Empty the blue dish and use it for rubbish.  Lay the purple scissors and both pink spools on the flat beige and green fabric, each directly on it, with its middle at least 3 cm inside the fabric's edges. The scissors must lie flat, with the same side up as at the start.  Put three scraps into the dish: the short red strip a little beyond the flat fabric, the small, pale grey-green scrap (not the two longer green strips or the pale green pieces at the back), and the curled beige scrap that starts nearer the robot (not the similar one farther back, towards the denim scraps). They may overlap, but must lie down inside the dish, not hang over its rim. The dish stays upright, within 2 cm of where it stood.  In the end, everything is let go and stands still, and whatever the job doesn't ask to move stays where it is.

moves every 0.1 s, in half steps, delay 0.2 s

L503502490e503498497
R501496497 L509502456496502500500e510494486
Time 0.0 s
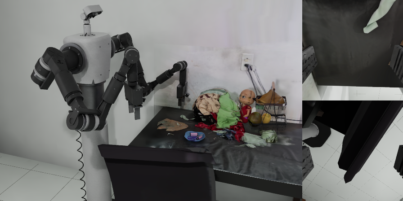C520 R481638583504600500536498407080e436637563 L557699781498600504464503407080e496677806

R501496497 L514504418492502501500e519486471
L518506382490502502500e528478460
L518506353490502502500e536470448
L511506329490500502500e541462438
L501504314491498503500e544452430
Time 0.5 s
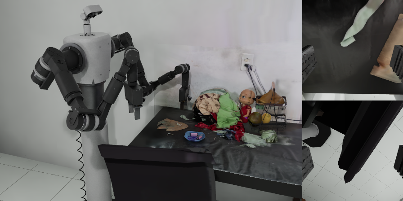C520 R481638583504600500536498407080e436637563 L560702760497600500466499406080e501672800

L489502305491496505500e547444425
L479502307493494505500e545436421
L472502316497490503500e542430418
L468502333500484500500e538422418
L468504352502480499500e532418420
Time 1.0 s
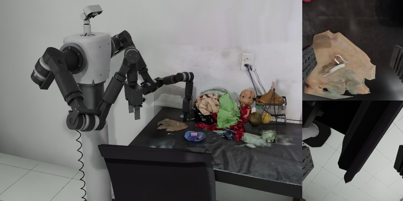C520 R481638583504600500536498407080e436637563 L558706713493600495475493403080e512659783

L476504372503476497500e526414422
L488502393504474494500e521414424
L498500415505472492500e514416429
L511494432505470490500e508420435
L520488446502470489500e502426444
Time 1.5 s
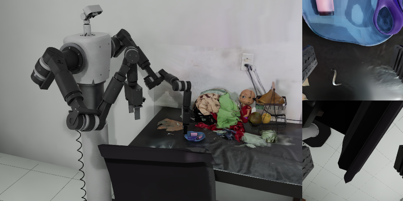C520 R481638583504600500536498407080e436637563 L554710685498600498502498400080e518639765

L526484456500472487500e500436453
L528484466500478487500e497448463
L522484473498484490500e495460470
L509486479498492494500e497476482
L501490485e497488491
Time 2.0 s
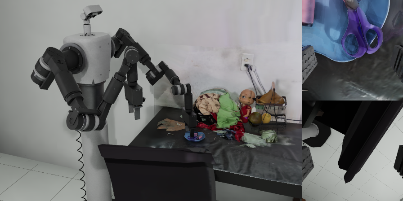C520 R481638583504600500536498407080e436637563 L561709677509600501526499403080e519626755

L495494487
L491496488
L491496488
L494496489
L495496493
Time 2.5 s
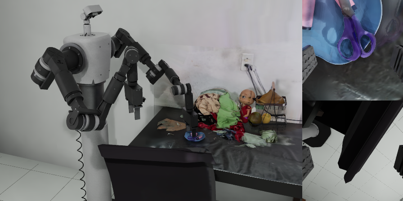C520 R481638583504600500536498407080e436637563 L562708676510599501527498404080e519623753

L496498495
hold
hold
hold
hold
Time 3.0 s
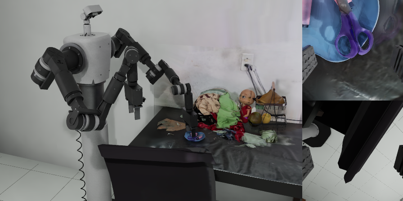C520 R481638583504600500536498407080e436637563 L561708675510600500527498404080e519623753

L500512500500500500487
L500524500500500500487
L500528500500500500494
L498530501e477530489
L496530501e474534488
L486534497
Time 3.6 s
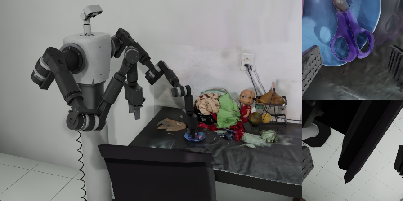C520 R481638583504600500536498407080e436637563 L563712675511599500526497404068e517625751

L490532497
L497522499
L498512501e483514489
L498506501e485516493
L490508497499500503460
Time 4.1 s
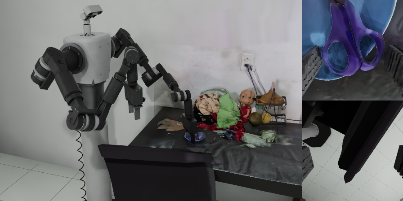C520 R481638583504600500536498407080e436637563 L562718675511599500527497404068e513629749

L497504499501502502460
L500500500500500500460
L500498500500500500460
L497500499500500500460
L500490500
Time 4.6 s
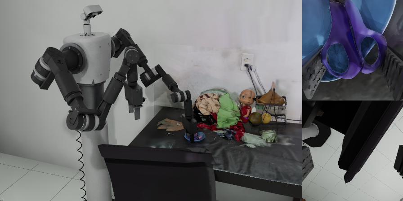C520 R481638583504600500536498407080e436637563 L561719674510600500526497403054e512630748

L500478500
L500470500
L502470499
L503470501
L503470501
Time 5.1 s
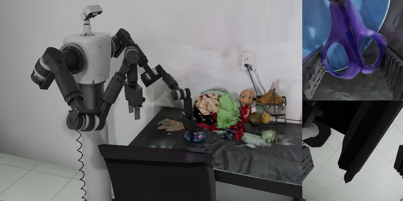C520 R481638583504600500536498407080e436637563 L560714675509600500526498404054e513631750

L502472499
L502472499e501502502
L502482499e498506501
L497496497
hold
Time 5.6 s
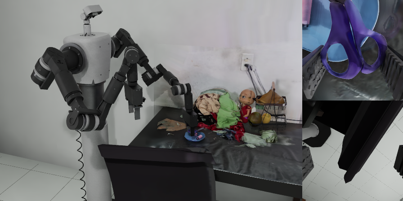C520 R481638583504600500536498407080e436637563 L561707675510599500527498404054e514630751

hold
hold
L496500500500504500490e499504503
L486502497500510500490e495516504
L472504493499518503490e487530505
L460504489497526503490e479546508
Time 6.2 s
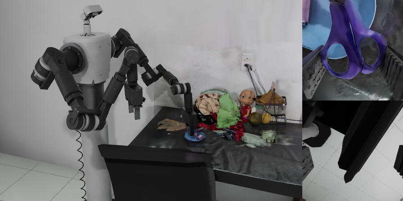C520 R481638583504600500536498407080e436637563 L560707674510600500523498403054e513633752

L452502490496532501490e473558512
L447500496494534502490e463568516
L449496506494534500490e456576519
L456494521494534500490e446582522
L463494539493530498490e438584523
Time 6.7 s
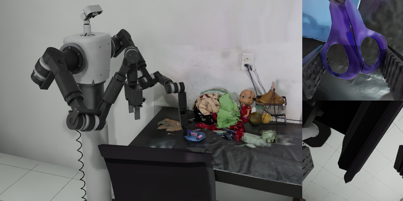C520 R481638583504600500536498407080e436637563 L549706674509599495493495400054e505647755

L471494560493524498490e429584528
L478498583496520500490e423580529
L481502603497514499490e419574530
L481510622500508500490e418570531
L478516641505502502490e416562531
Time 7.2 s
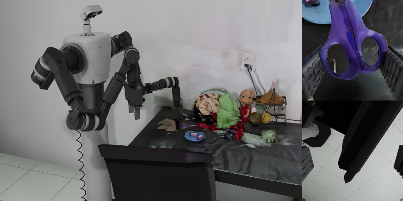C520 R481638583504600500536498407080e436637563 L543703695510599489468493405054e486668762

L470518650506498504490e418554531
L463520648506496504490e419546530
L459522641508494505490e424538526
L456520627509494507490e436528522
L457516608507494506490e448522520
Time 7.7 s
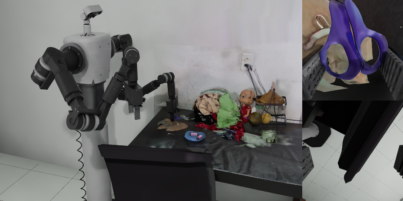C520 R481638583504600500536498407080e436637563 L537706730508600496468499405054e469679769

L465512579504496505490e459516515
L476508545e478508508
L489502517e491502503
L497500503
hold
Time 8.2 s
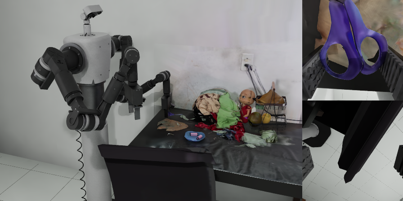C520 R481638583504600500536498407080e436637563 L529708747504600499471501404054e459683772

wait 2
L500512500501498502490
L500524500
L501530502e507516542
L499530503500498500490e514520555
L503520507
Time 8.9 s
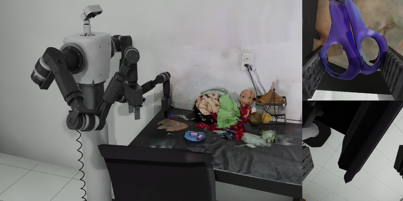C520 R481638583504600500536498407080e436637563 L529713747503600499473500404054e459684775

L500520504502498499490
L501524502e514512544
L499528503e521514556
L503526509
L501522504502498499490
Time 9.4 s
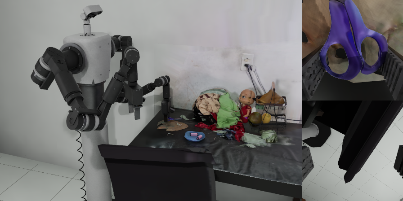C520 R481638583504600500536498407080e436637563 L529718747504600499474500404054e461687784

L501512502500498500514e511504524
L499504503500500500511e514502520
L504500505502500499507
hold
hold
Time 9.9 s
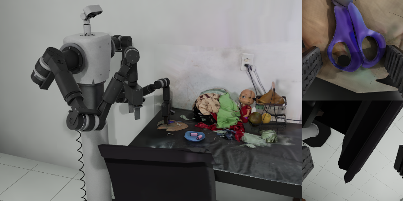C520 R481638583504600500536498407080e436637563 L529721747504600500474501403066e463688789

hold
L500488500
L500476500
L500484500e524500519
L501482497500500500465e530500523
L504474505502502499465
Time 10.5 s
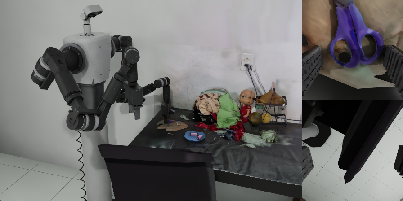C520 R481638583504600500536498407080e436637563 L529719747503600500475500403065e465688789

L504468499499500498481
L502470499499500498495
L502476499e526496512
L502486499e523498515
L506496504
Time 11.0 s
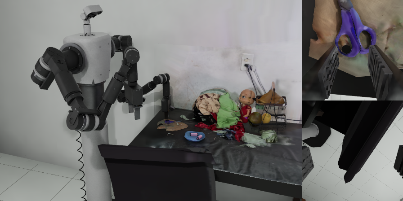C520 R481638583504600500536498407080e436637563 L529712747504600500475501403031e469687791

hold
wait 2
L502500495e505498496
L514502480e513494489
L528504462e526486479
L541504444e540478470
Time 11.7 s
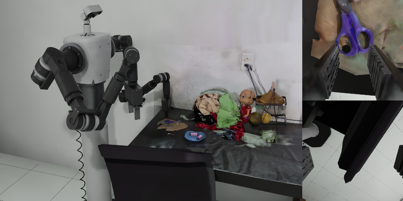C520 R481638583504600500536498407080e436637563 L530712746504600500474502403031e474686790

L551504430e551470460
L559504418500498500500e557462453
L563502410e564452448
L564500408501496502500e568444447
L565498410501494502500e569436444
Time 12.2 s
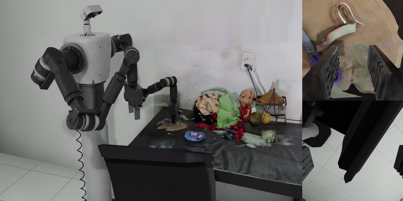C520 R481638583504600500536498407080e436637563 L545714725503600500476501403031e487676780

L563492412500494500500e564432444
L559490418501494502500e561426445
L555488424501492502500e557422447
L550486434501490502500e552422451
L544484445501490502500e543424456
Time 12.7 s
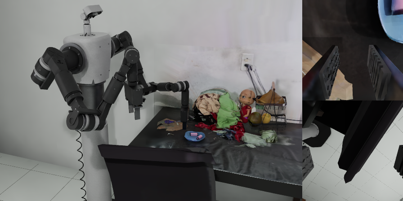C520 R481638583504600500536498407080e436637563 L560715704501600501483501401031e502660767

L539482456500490500500e537430461
L532482465500492500500e529438468
L524486474503492501500e522446473
L517488483502494499500e516458479
L511490489e509478490
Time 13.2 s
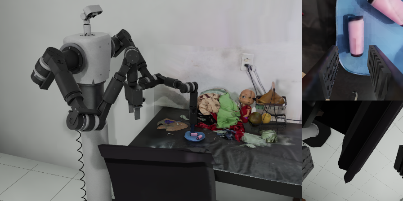C520 R481638583504600500536498407080e436637563 L567712695500600502491502400031e509646760

L505496496e505490496
hold
hold
hold
hold
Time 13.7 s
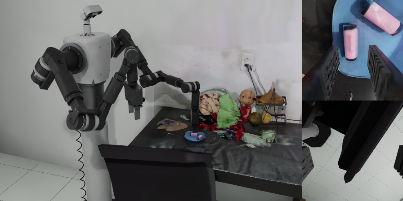C520 R481638583504600500536498407080e436637563 L569711694500600501492501400031e511642758

L500512500500498500500
L500524500
L501528502
L501528502e518492513
L498516501e521490516
L505514502
L503518490
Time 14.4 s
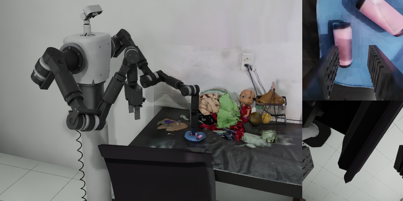C520 R481638583504600500536498407080e436637563 L568717694500600501493501400031e512641758

L499518485
L498510490e510474492
L500504494e513482501
L508504504
L503502503500498500470
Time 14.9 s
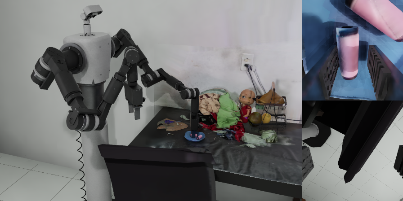C520 R481638583504600500536498407080e436637563 L568720691500600501493501400031e514638757

L500500500500498500470
L500500500500500500484
L500500500500502500484
L500500500500500500484
L498488501
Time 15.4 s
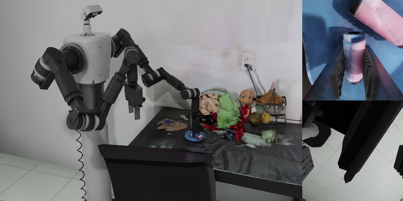C520 R481638583504600500536498407080e436637563 L568721691500600501493501400017e515637758

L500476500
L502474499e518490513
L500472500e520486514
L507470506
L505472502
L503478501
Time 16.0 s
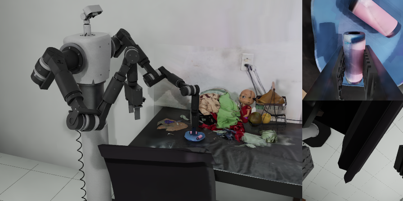C520 R481638583504600500536498407080e436637563 L568714691500600501494501400017e517636760

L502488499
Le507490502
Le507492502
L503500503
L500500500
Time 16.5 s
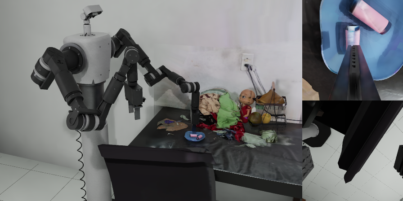C520 R481638583504600500536498407080e436637563 L568711691500600501494501400000e519635761

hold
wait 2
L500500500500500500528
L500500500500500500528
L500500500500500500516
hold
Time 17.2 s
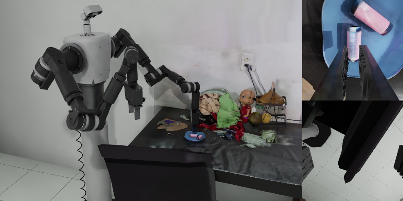C520 R481638583504600500536498407080e436637563 L568711691500600501494501400028e519635761

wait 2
L498512501
L497524499
L495528498
L495530498501502502500
L495522498e503492497
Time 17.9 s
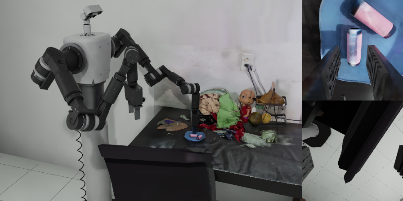C520 R481638583504600500536498407080e436637563 L568714691500600501494501400028e519635761

L497520499e504492499
L503524503
L501524502
L497514499
L497506499
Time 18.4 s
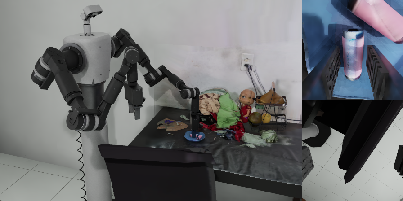C520 R481638583504600500536498407080e436637563 L568721691500600501493501400028e518634759

L500502500500500500472
L500500500500500500472
L500502500500500500484
L500502500500500500484
L500500500500500500484
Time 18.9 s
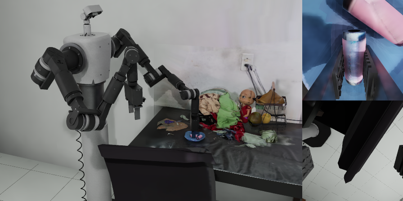C520 R481638583504600500536498407080e436637563 L568721690500600501493501400017e518634759

L500488500
L500476500
L500472500
L503472501
L503472501
L500472500
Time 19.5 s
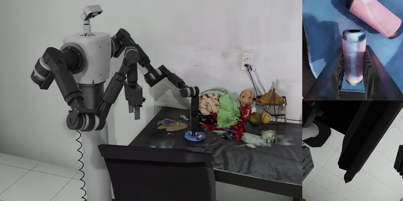C520 R481638583504600500536498407080e436637563 L567716691500600501493501400017e519634760

L502470499
L502474499
L502486499
L502494499
hold
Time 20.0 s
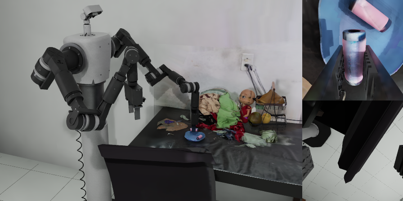C520 R481638583504600500536498407080e436637563 L567711691500600501493501400017e520634762

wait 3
L496502500e499506503
L480506499e491522505
L461510498499496503490e480544510
L442516500499490503490e469564514
L432516506499486503490e458578518
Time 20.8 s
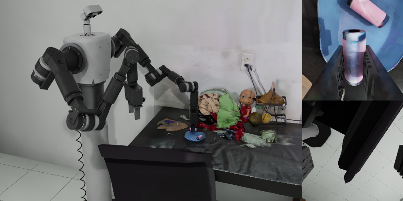C520 R481638583504600500536498407080e436637563 L564711690500600501494501400017e517639763

L427516516497482503490e446590522
L428512529496474501490e435596526
L433506549496466501490e425598532
L439504565496460501490e417594535
L443502583496454501490e411588537
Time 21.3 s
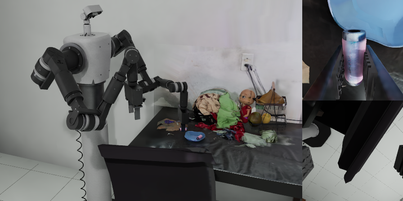C520 R481638583504600500536498407080e436637563 L547712699501600500521500402017e502661770

L446502597498450501490e410580538
L449504604499450503490e413568535
L453506603501454504490e420556532
L458506593501460504490e431542528
L467504572501468502490e446530522
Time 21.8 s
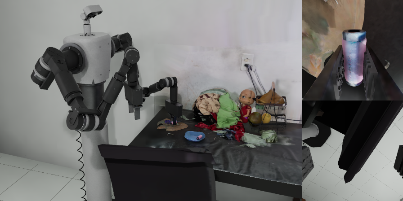C520 R481638583504600500536498407080e436637563 L536711723501600501558500418017e485677777

L478504544501480502490e466518513
L489502517501494502490e487506505
L497500503
hold
hold
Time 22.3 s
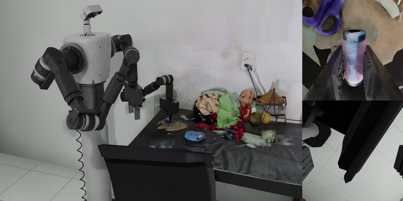C520 R481638583504600500536498407080e436637563 L531711733500600501570501428017e476682781

hold
L500512500
L503524501
L501530502e513506536
L501530504e520506542
L505528509
L504526505
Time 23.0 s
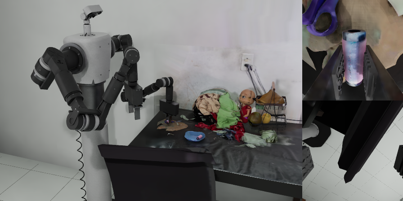C520 R481638583504600500536498407080e436637563 L532717733500600501570501428017e477683785

L501520502e512502527
L499512503500500500514e515500522
L503504507502500499509
hold
hold
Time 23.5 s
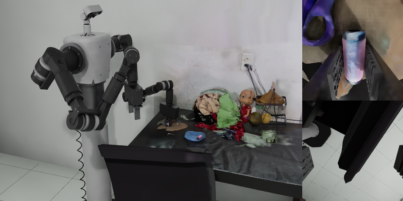C520 R481638583504600500536498407080e436637563 L531721733499600501570501429027e479684790

hold
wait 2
L500488500
L500476500
L501470497499500498504
L501470497e524492508
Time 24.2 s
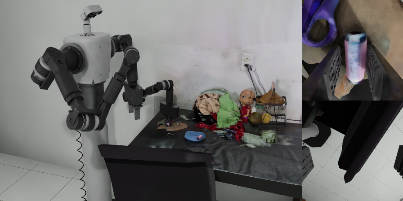C520 R481638583504600500536498407080e436637563 L532719734499600502570502429026e480683790

L501472497e530490512
L506470504
L503470501
L501480497
L501494497
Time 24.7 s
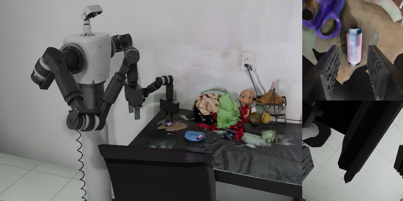C520 R481638583504600500536498407080e436637563 L532711734500600502570501429030e484682790

Le510498509
Le510498509
L501500504
hold
hold
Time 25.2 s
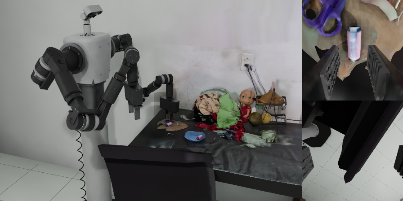C520 R481638583504600500536498407080e436637563 L532710733500600501570501429030e486680789

hold
L505500496e506496498
L515502484e511492489
L530504465499498498500e520484480
L543506450e529476470
L554506439497496499500e537466461
L561504430497494497500e540460453
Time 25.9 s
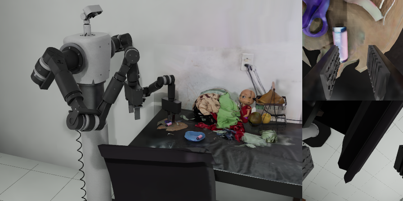C520 R481638583504600500536498407080e436637563 L537712727501600501571500429030e490677786

L568502424497494497500e544452447
L570500418497494497500e547442444
L572498420497494497500e547436442
L569496421499494496500e544432441
L564494425498494494500e540428442
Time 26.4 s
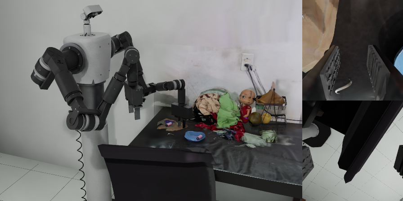C520 R481638583504600500536498407080e436637563 L555714708503600498574496433030e500665773

L560490431496494495500e535428446
L555490441497494497500e531426450
L547488448497494497500e527428453
L540488457499494496500e521434458
L532488467e516440464
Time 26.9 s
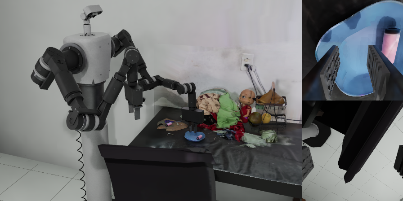C520 R481638583504600500536498407080e436637563 L570713691507600495578491438030e508648761

L524488472499496498500e513450472
L518490480e508466480
L511494489e503482490
L502494495e501496497
L500498500
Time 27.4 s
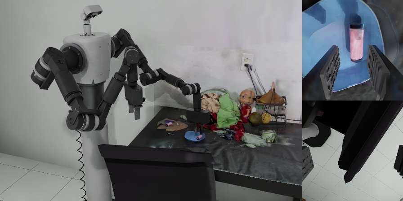C520 R481638583504600500536498407080e436637563 L575712685509600495580490440030e512637754

hold
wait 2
L500512500
L500524500
L499528503
L499528503e511502513
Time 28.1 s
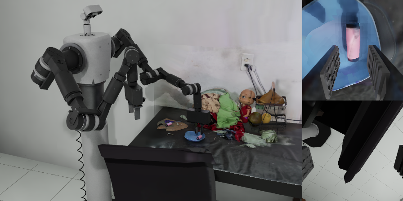C520 R481638583504600500536498407080e436637563 L576714685509599495580490441030e512635753

L497528503e513504517
L502526512
L498524507
L499516503
L500508500
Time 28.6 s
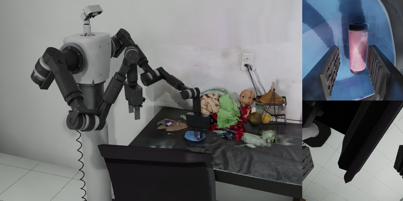C520 R481638583504600500536498407080e436637563 L575720685509599495579490440030e513635754

L500504500500500500470e511502511
L500502500500500500470e509504514
L505502507501500497484
L501500502500498500484e501508508
L499502503500500500484
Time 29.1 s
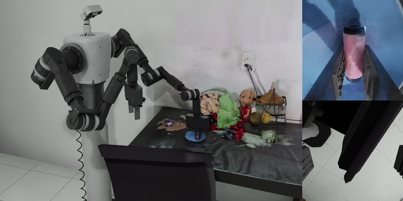C520 R481638583504600500536498407080e436637563 L575721685509599494580489440017e514635755

L501488502
L499480503
L500472500
L502470499
L502470499e521490518
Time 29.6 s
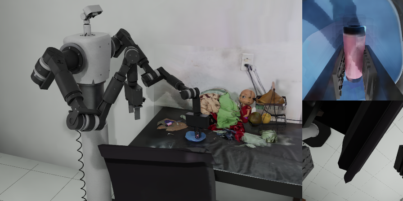C520 R481638583504600500536498407080e436637563 L574718685509599495579490440017e515636757

L502470499e524486519
L508468505
L503478501
L500492500
hold
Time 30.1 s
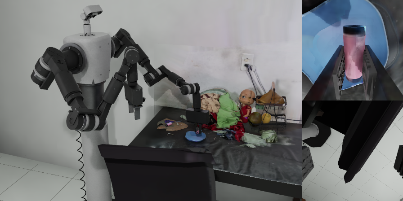C520 R481638583504600500536498407080e436637563 L575711685509599495579489440017e518634759

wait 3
Le501502502
L495500504501508502490e500506506
L491504510501518502490e502516516
L486506514499524503490e501526525
L481510522501532502490e502536533
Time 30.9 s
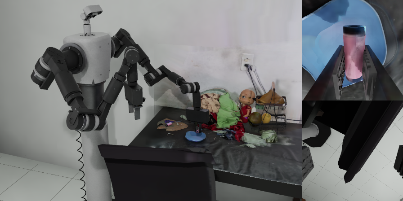C520 R481638583504600500536498407080e436637563 L574711686508599494575490435017e518636761

L474510527501538502490e499540539
L470512533501542502490e497544544
L468512540499548503490e497546548
L464510546499552503490e494548553
L461510551501552502490e493548556
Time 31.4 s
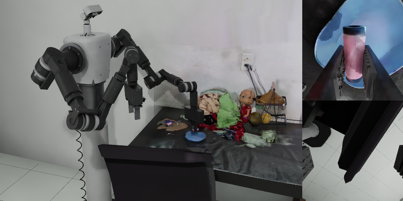C520 R481638583504600500536498407080e436637563 L567712693504600492545491411017e518646771

L456508555501556502490e489548557
L454506560498558501490e486548561
L453504562498556501490e485546563
L453504562500556500490e484542561
L455502562498554501490e483538558
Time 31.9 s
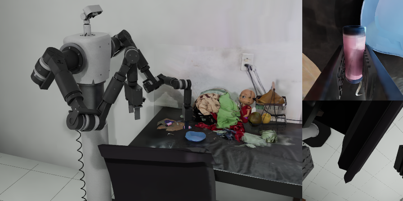C520 R481638583504600500536498407080e436637563 L555713706498600492493491401017e515657786

L455500562498550501490e481536558
L456498559497546499490e482532554
L459498551497542499490e484526549
L466498547499536498490e485520540
L472498540500530500490e488516532
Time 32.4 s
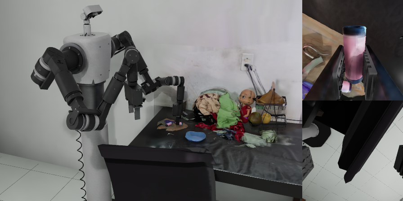C520 R481638583504600500536498407080e436637563 L544712721494599492448490415017e511665799

L478498527500522500490e491512522
L488498515500512500490e495506515
L494500507e496504508
hold
hold
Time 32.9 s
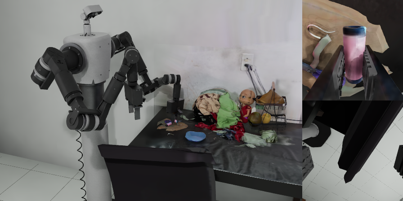C520 R481638583504600500536498407080e436637563 L539711727493599493435490425017e509668804

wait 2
L500512500503500497490
L500524500506500493490
L497530499506500493490
L497528499507500495490
L497526499507500495490
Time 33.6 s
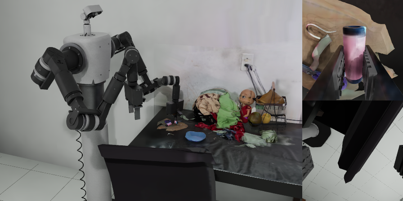C520 R481638583504600500536498407080e436637563 L539715727496600496434494425017e508669804

L499524496507500495490
L497522497505500496490
L497512499
L498504501502500499514
L500500500502500499509
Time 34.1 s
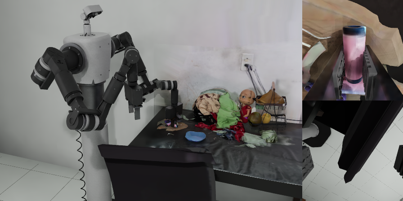C520 R481638583504600500536498407080e436637563 L539720727500600501434500425017e507670803

hold
hold
hold
hold
hold
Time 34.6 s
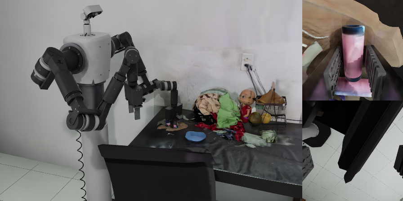C520 R481638583504600500536498407080e436637563 L539720727500600501434501425025e507670802

L500488500
L500476500
L501472497e498500490
L501470497e497500491
L499470496
L500470500
L502482499
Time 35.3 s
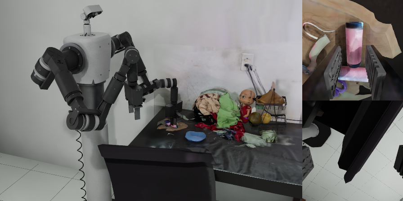C520 R481638583504600500536498407080e436637563 L539713727500600502434502425025e507669801

L502494499
hold
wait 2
L501500502500504500500e499502503
L508502510500514500500e499502509
L514502520498526501500e497504516
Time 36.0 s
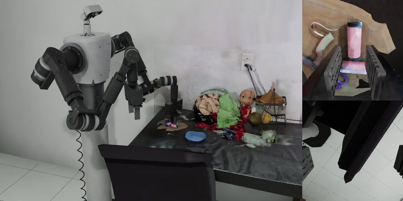C520 R481638583504600500536498407080e436637563 L539711727500600502433502425025e508669801

L517500530500534500500e497506520
L521500535500538500500e495506521
L522502537500540500500e496506523
L520502535500536500500e495504521
L515500529500530500500e496504517
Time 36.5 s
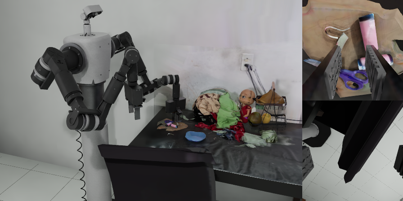C520 R481638583504600500536498407080e436637563 L543711734500600501413500451025e508669804

L509500518500518500500e498502511
L503502507500506500500e500500504
hold
hold
hold
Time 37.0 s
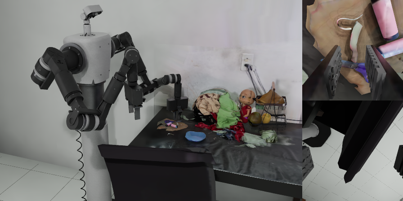C520 R481638583504600500536498407080e436637563 L545711738500600501407500464025e507670807

hold
L501512502
L501524502
L499528503500498500500
L498530501
L498530501
L499528503501498502500
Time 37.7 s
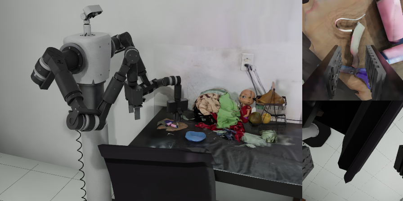C520 R481638583504600500536498407080e436637563 L546716738500600500407500463025e505671808

L499518503
L498510501
L500506500
L500502500502500499475
L500500500502500499475
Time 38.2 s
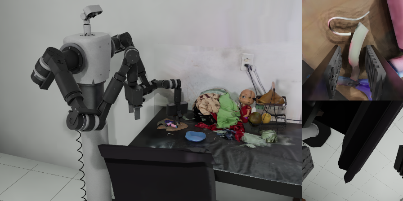C520 R481638583504600500536498407080e436637563 L545721738499600501407500462025e504672809

L500500500500500500491
L500500500500500500492
L500500500500500500492
hold
L500488500
L500476500
L502472499
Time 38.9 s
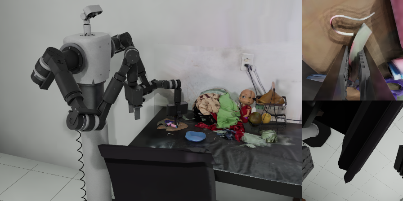C520 R481638583504600500536498407080e436637563 L545721739500600502407500462009e505672808

L501470497
L501470497
L501470497
L502470499
L502472499
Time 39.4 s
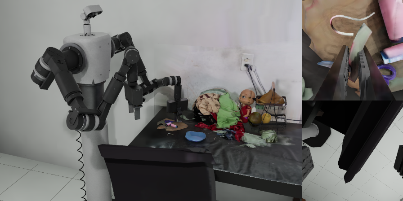C520 R481638583504600500536498407080e436637563 L545713739500600502407501462009e506671807

L502484499
L501496497
hold
hold
L502500495497498499492e501500497
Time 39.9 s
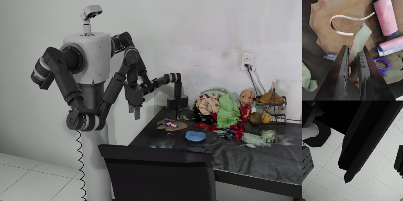C520 R481638583504600500536498407080e436637563 L546710738500600502408501462009e508669804

L512502476498490501492e504494483
L523506453498480501492e512484459
L535506429498472501492e519476442
L540508413496464501492e521466426
L543504398496460501492e522456415
L543500392496458501492e523448406
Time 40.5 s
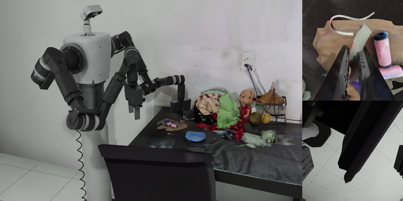C520 R481638583504600500536498407080e436637563 L552712725499600499418499443009e510665795

L541494387496456500492e519438403
L536492391497456499492e517432402
L532490396498456501492e511428402
L525486405499458498492e506426408
L518482416499464498492e502428418
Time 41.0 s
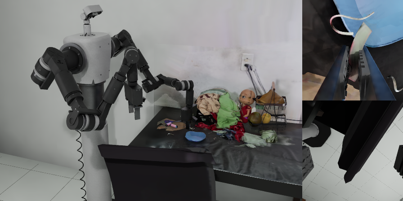C520 R481638583504600500536498407080e436637563 L563713696500600496453497412009e515649771

L513484431499470498492e497434429
L508484446499474498492e495444442
L504486460501480497492e495456457
L502490476501488497492e497472474
L500494489e498490490
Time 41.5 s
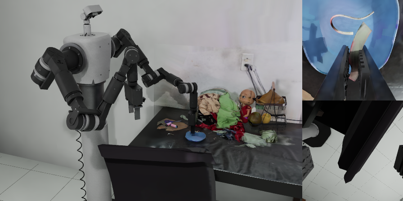C520 R481638583504600500536498407080e436637563 L566710682503600497477498403009e515637757

hold
hold
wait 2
L500512500
L498526501
L498530501
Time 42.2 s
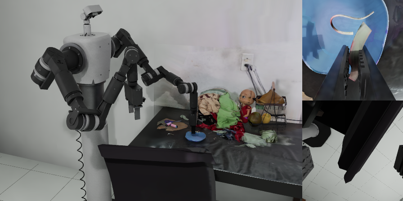C520 R481638583504600500536498407080e436637563 L566710681504600497478498403009e514634754

L498528501e507490502
L498526501e509486501
L507522506
L504522505
L501520502
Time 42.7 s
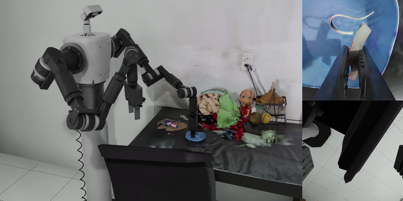C520 R481638583504600500536498407080e436637563 L566718681504600497478498403009e515633754

L500512500
L500504500501502502514
L499500498500502500510e507492502
Le507496506
L503500503
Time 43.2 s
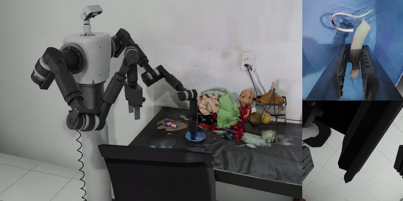C520 R481638583504600500536498407080e436637563 L566720681503600497477498403020e514632753

hold
hold
hold
L500488500
L500476500
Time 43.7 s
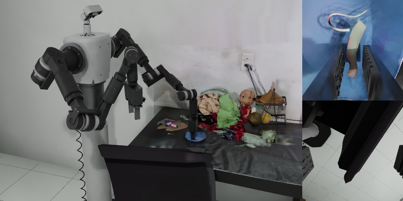C520 R481638583504600500536498407080e436637563 L566720681504600497477498403019e515632754

L500472500500500500509
L501472502500500500509
L503472501
L502476499
L502488499
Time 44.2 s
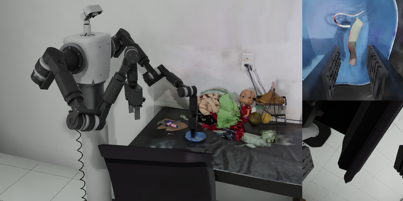C520 R481638583504600500536498407080e436637563 L566714681504600497477498403028e516632755

hold
hold
hold
L501498504500496500500e501502504
L507498514499484503500e501510508
L517498528499468503500e501518515
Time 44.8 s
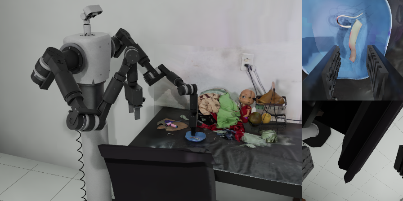C520 R481638583504600500536498407080e436637563 L566712681504600497478498402028e517632757

L526498541500456504500e499524522
L534500556500446504500e499530526
L538500567498436505500e499536530
L538502580500434504500e495540534
L539506588502434506500e495536532
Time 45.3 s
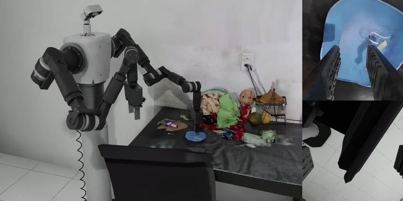C520 R481638583504600500536498407080e436637563 L574710694503600498522497403028e517637761

L535508587502436506500e495532527
L527506579501444504500e495530526
L519506563501458502500e495524521
L511506541501476502500e496514512
L504504516501490502500e499504503
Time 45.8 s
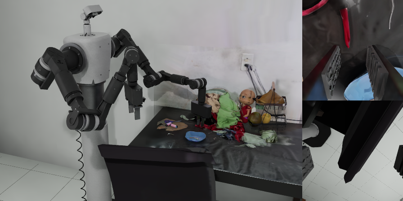C520 R481638583504600500536498407080e436637563 L582711714500600501569500428028e516645768

hold
hold
hold
hold
L500512500
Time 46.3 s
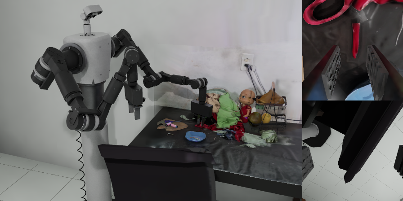C520 R481638583504600500536498407080e436637563 L583712717499600501572501431028e515646769

L499524498
L499528498
L499528498
L497528499e512498515
L497526499e513498519
L505524507
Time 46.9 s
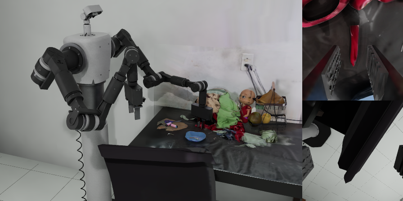C520 R481638583504600500536498407080e436637563 L582718715499600500573501431028e516646769

L503522503
L501514502
L498508501
L500504500500500500472e508500510
L500502500500500500472e508498510
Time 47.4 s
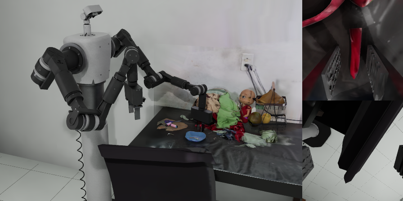C520 R481638583504600500536498407080e436637563 L583723716499600501573501431028e517646771

L501500504502500499488
L501500502500500500494
L500500500500500500494
L500500500500500500494
L500488500
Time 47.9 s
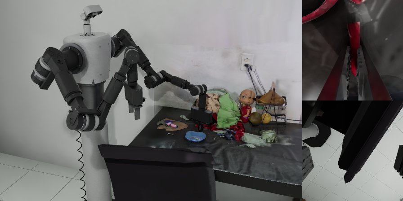C520 R481638583504600500536498407080e436637563 L583723716500600501573501431007e518645772

L500476500
L502470499
L500472500
L500478500e513494517
L502478499e515492518
L507472506
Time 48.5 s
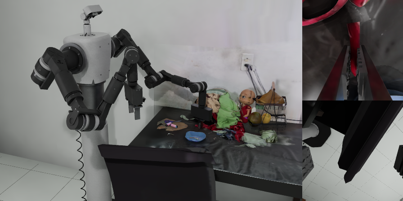C520 R481638583504600500536498407080e436637563 L582717716499600501573501431007e519645773

L503470501
L502470499
L502478499
L500490500
L500498500e508496510
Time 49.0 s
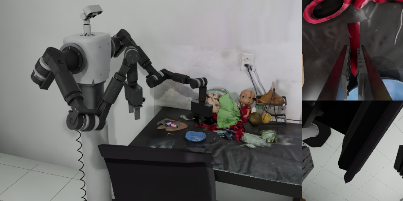C520 R481638583504600500536498407080e436637563 L583710716499600501572501431007e521644775

Le508496510
L503498503
hold
hold
L463508446e486496469
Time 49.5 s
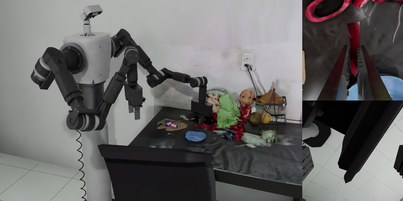C520 R481638583504600500536498407080e436637563 L582710716499600501573501431007e520642772

L391514346500506500494e459486408
L372508323500510500494e451478392
L425500402500508500494e471486438
L480498475
hold
hold
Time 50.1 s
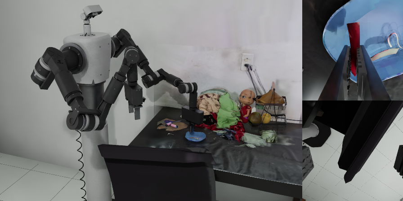C520 R481638583504600500536498407080e436637563 L564712690500600501570501429006e515640760

hold
L500512500
L500524500
L499530503
L498528501e509496507
L498526501e512492508
L505522507
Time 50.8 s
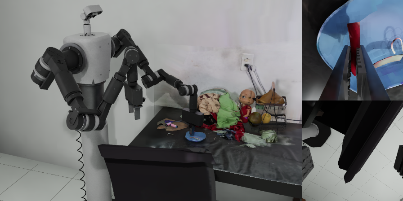C520 R481638583504600500536498407080e436637563 L563717690499600501570501429006e515640760

L503518503
L500510500500500500514
L500502500500500500513
L500500500500500500506
hold
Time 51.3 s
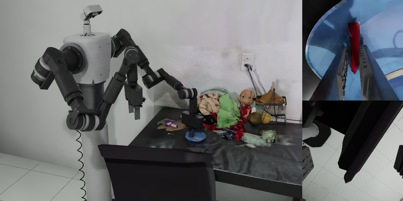C520 R481638583504600500536498407080e436637563 L565721691500600502571501429018e515639760

hold
hold
L500488500
L498476501
L500472500500500500510e518488515
L502472499500500500510e521484516
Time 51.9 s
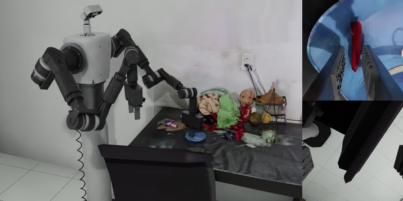C520 R481638583504600500536498407080e436637563 L564718691500600501570501429018e516639761

L508470505
L504470500
L502482499
L502492499
hold
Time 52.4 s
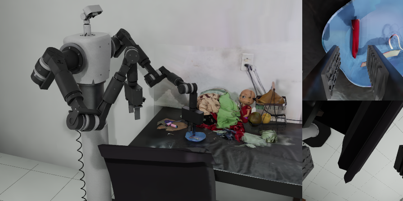C520 R481638583504600500536498407080e436637563 L565712690500600502570501429028e519637763

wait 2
L496500501500504500500e501506508
L485496501499516498500e503516520
L469496503499530496500e506528534
L448498511499542496500e507538547
L429502520499552498500e506542555
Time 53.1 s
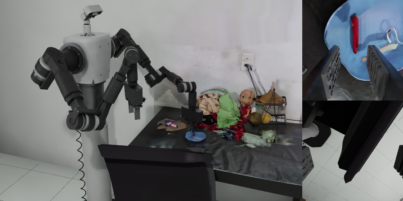C520 R481638583504600500536498407080e436637563 L562710690502600501562499421028e520639766

L412508527502556499500e503542559
L404510534503556501500e501540555
L404510536503550503500e500536551
L419510534501540504500e499528543
L449508523501526502500e499518530
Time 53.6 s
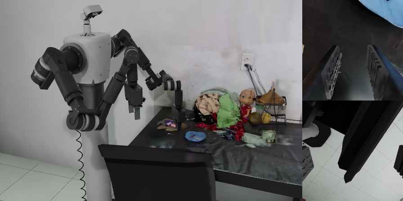C520 R481638583504600500536498407080e436637563 L539710696501600501517500401028e520648778

L481506511500508500500e500508513
L497502503
hold
hold
hold
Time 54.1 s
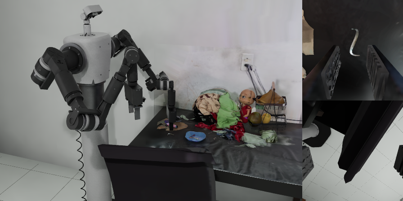C520 R481638583504600500536498407080e436637563 L533711699500600501506501400028e519652783

hold
L500512500
L497524499
L498530501500502500500e467538491
L498530501e457546488
L488532496
L493530498501502502500
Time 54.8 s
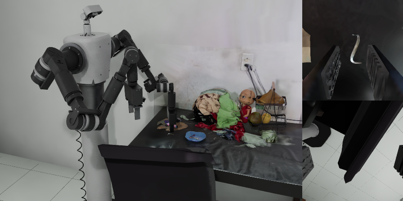C520 R481638583504600500536498407080e436637563 L533717699502600501505500400028e516656782

L496530500e464532488
L498524501e456536486
L488516496
L495508498
L498504501500500500472
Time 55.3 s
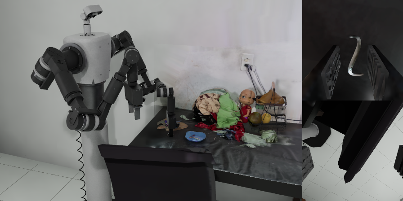C520 R481638583504600500536498407080e436637563 L533723699501600501504501400028e509662780

L500502500500500500472e485510493
L498502501500500500487e486510492
L495502498501500502489
L498500501501500502489
L500500500500500500489
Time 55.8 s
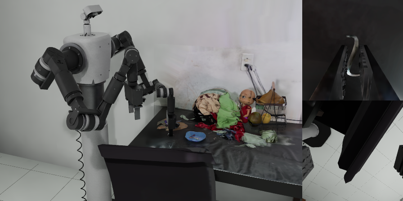C520 R481638583504600500536498407080e436637563 L533723698501600501504501400012e507664779

L500490500
L498476501
L500470500
L502470499e491502488
L502470499e489504487
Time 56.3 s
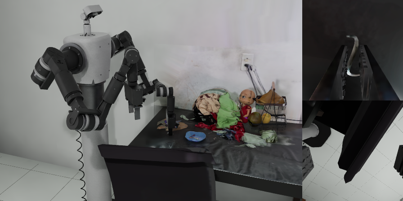C520 R481638583504600500536498407080e436637563 L532720699500600501504501400012e507663779

L496472495
L499470496
L499472498
L501482497
L501494497
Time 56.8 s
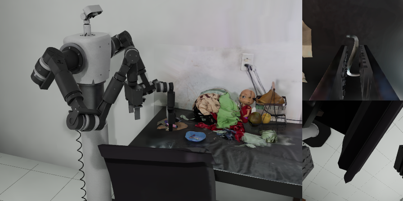C520 R481638583504600500536498407080e436637563 L532712699500600502504502400012e507663777

hold
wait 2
L507500497e503496497
L524502491e509486490
L546504481502504499490e518472479
L567504475501506497490e523458470
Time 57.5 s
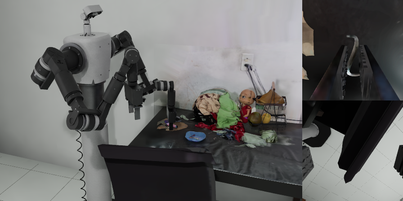C520 R481638583504600500536498407080e436637563 L534712698500600501504501400012e508660775

L583500471499506496490e528448466
L593498474501506497490e530438461
L597496479501506497490e529432457
L594492482499506496490e525430459
L586490489499504496490e522432462
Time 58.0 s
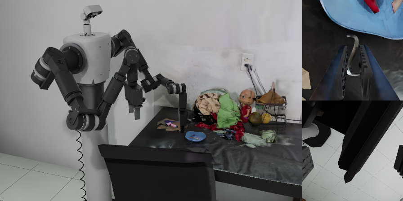C520 R481638583504600500536498407080e436637563 L555714692502600502497502400012e514648768

L576488493501504497490e518432463
L563486496501504497490e513440467
L545486500499504498490e509456479
L526492501e505476492
L511496500e502490495
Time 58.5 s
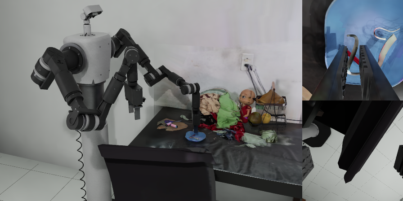C520 R481638583504600500536498407080e436637563 L573712691504600501492501400012e518634760

hold
hold
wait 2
L500512500
L500524500500498500490
L498528501500496500490
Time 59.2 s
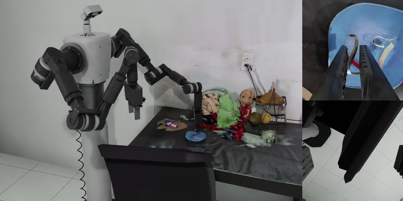C520 R481638583504600500536498407080e436637563 L574713691504600501492501400012e518632758

L498526501
L498526501500496500490
L498524501e503488497
L498520501e505486496
L504510505502498499514
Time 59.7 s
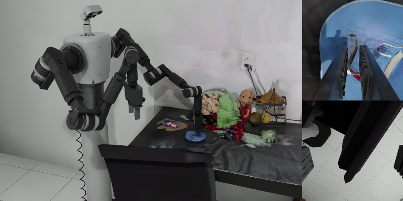C520 R481638583504600500536498407080e436637563 L573719690503600500495500400012e518631757

L503502501502498499509
hold
hold
hold
hold
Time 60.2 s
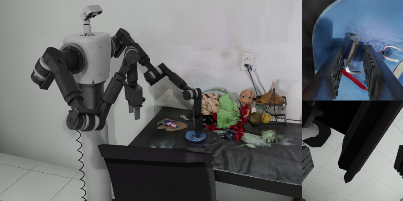C520 R481638583504600500536498407080e436637563 L574721691504600501496502400021e518630756

hold
L500488500
L500476500
L500470500
L501472502
L503472501
L502474499
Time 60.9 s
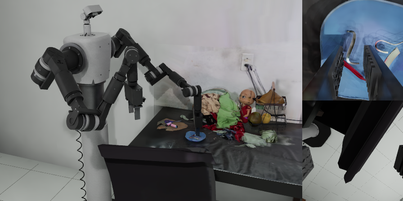C520 R481638583504600500536498407080e436637563 L574714691504600501496502400021e519630758

L500486500
L502496499
hold
hold
hold
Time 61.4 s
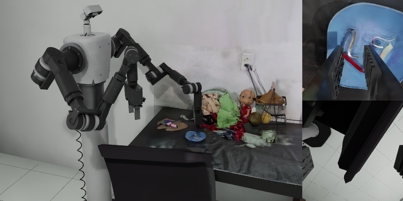C520 R481638583504600500536498407080e436637563 L574712691505600502496502400021e520630759

hold
L499498503e502506506
L491498505499500503500e500514513
L484496508498500505500e500524517
L481494518498500507500e498534524
L480488527496500508500e497542531
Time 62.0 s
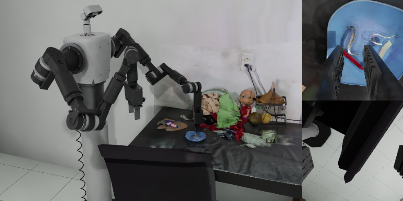C520 R481638583504600500536498407080e436637563 L572711691503600501495501400021e520633762

L482484537496498508500e494550541
L485482552496496508500e491556546
L489476568496494508500e487562552
L494472586498490505500e482564556
L497470601497486503500e477566560
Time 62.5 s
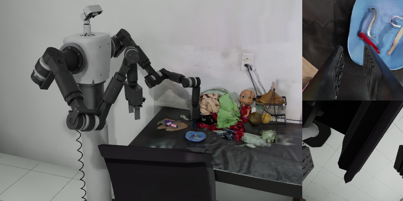C520 R481638583504600500536498407080e436637563 L568705703496600498498498400021e518645772

L497470618498484501500e474566563
L497470636500480500500e472562564
L494470645502478499500e470558562
L489470649502476499500e467552561
L480474648504476499500e467548559
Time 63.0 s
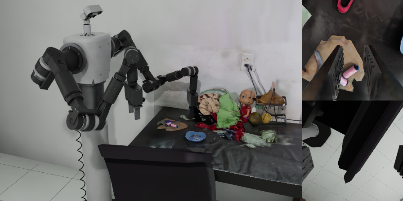C520 R481638583504600500536498407080e436637563 L567695735496600498513499401021e512660786

L475476644506476498500e467542555
L470478633505476496500e469536550
L469482616503478497500e471530543
L472486596504482499500e477522534
L476490569504488499500e484516525
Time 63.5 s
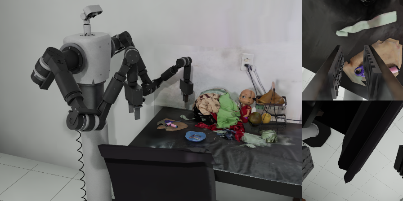C520 R481638583504600500536498407080e436637563 L560688770498600501534502406021e505670799

L485494540502494499500e490510514
L493498515e496504506
hold
hold
hold
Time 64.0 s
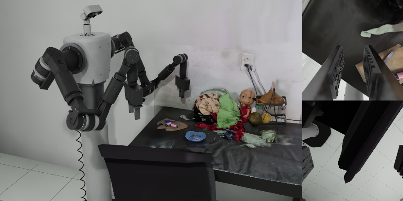C520 R481638583504600500536498407080e436637563 L557686780498600503539503408021e502673803

hold
hold
hold
hold
hold
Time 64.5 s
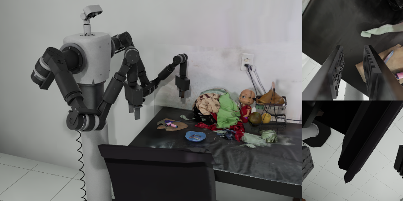C520 R481638583504600500536498407080e436637563 L557686780498600503539503408021e502673803

hold
hold
hold
hold
hold
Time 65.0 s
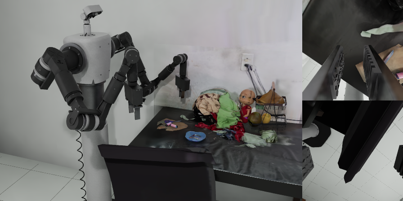C520 R481638583504600500536498407080e436637563 L557686780498600503539503408021e502673803

hold
hold
hold
hold
hold
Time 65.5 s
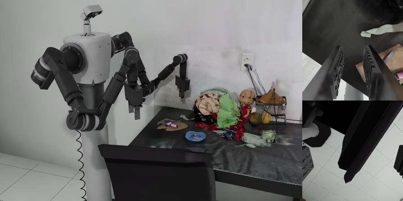C520 R481638583504600500536498407080e436637563 L557686780498600503539503408021e502673803

done
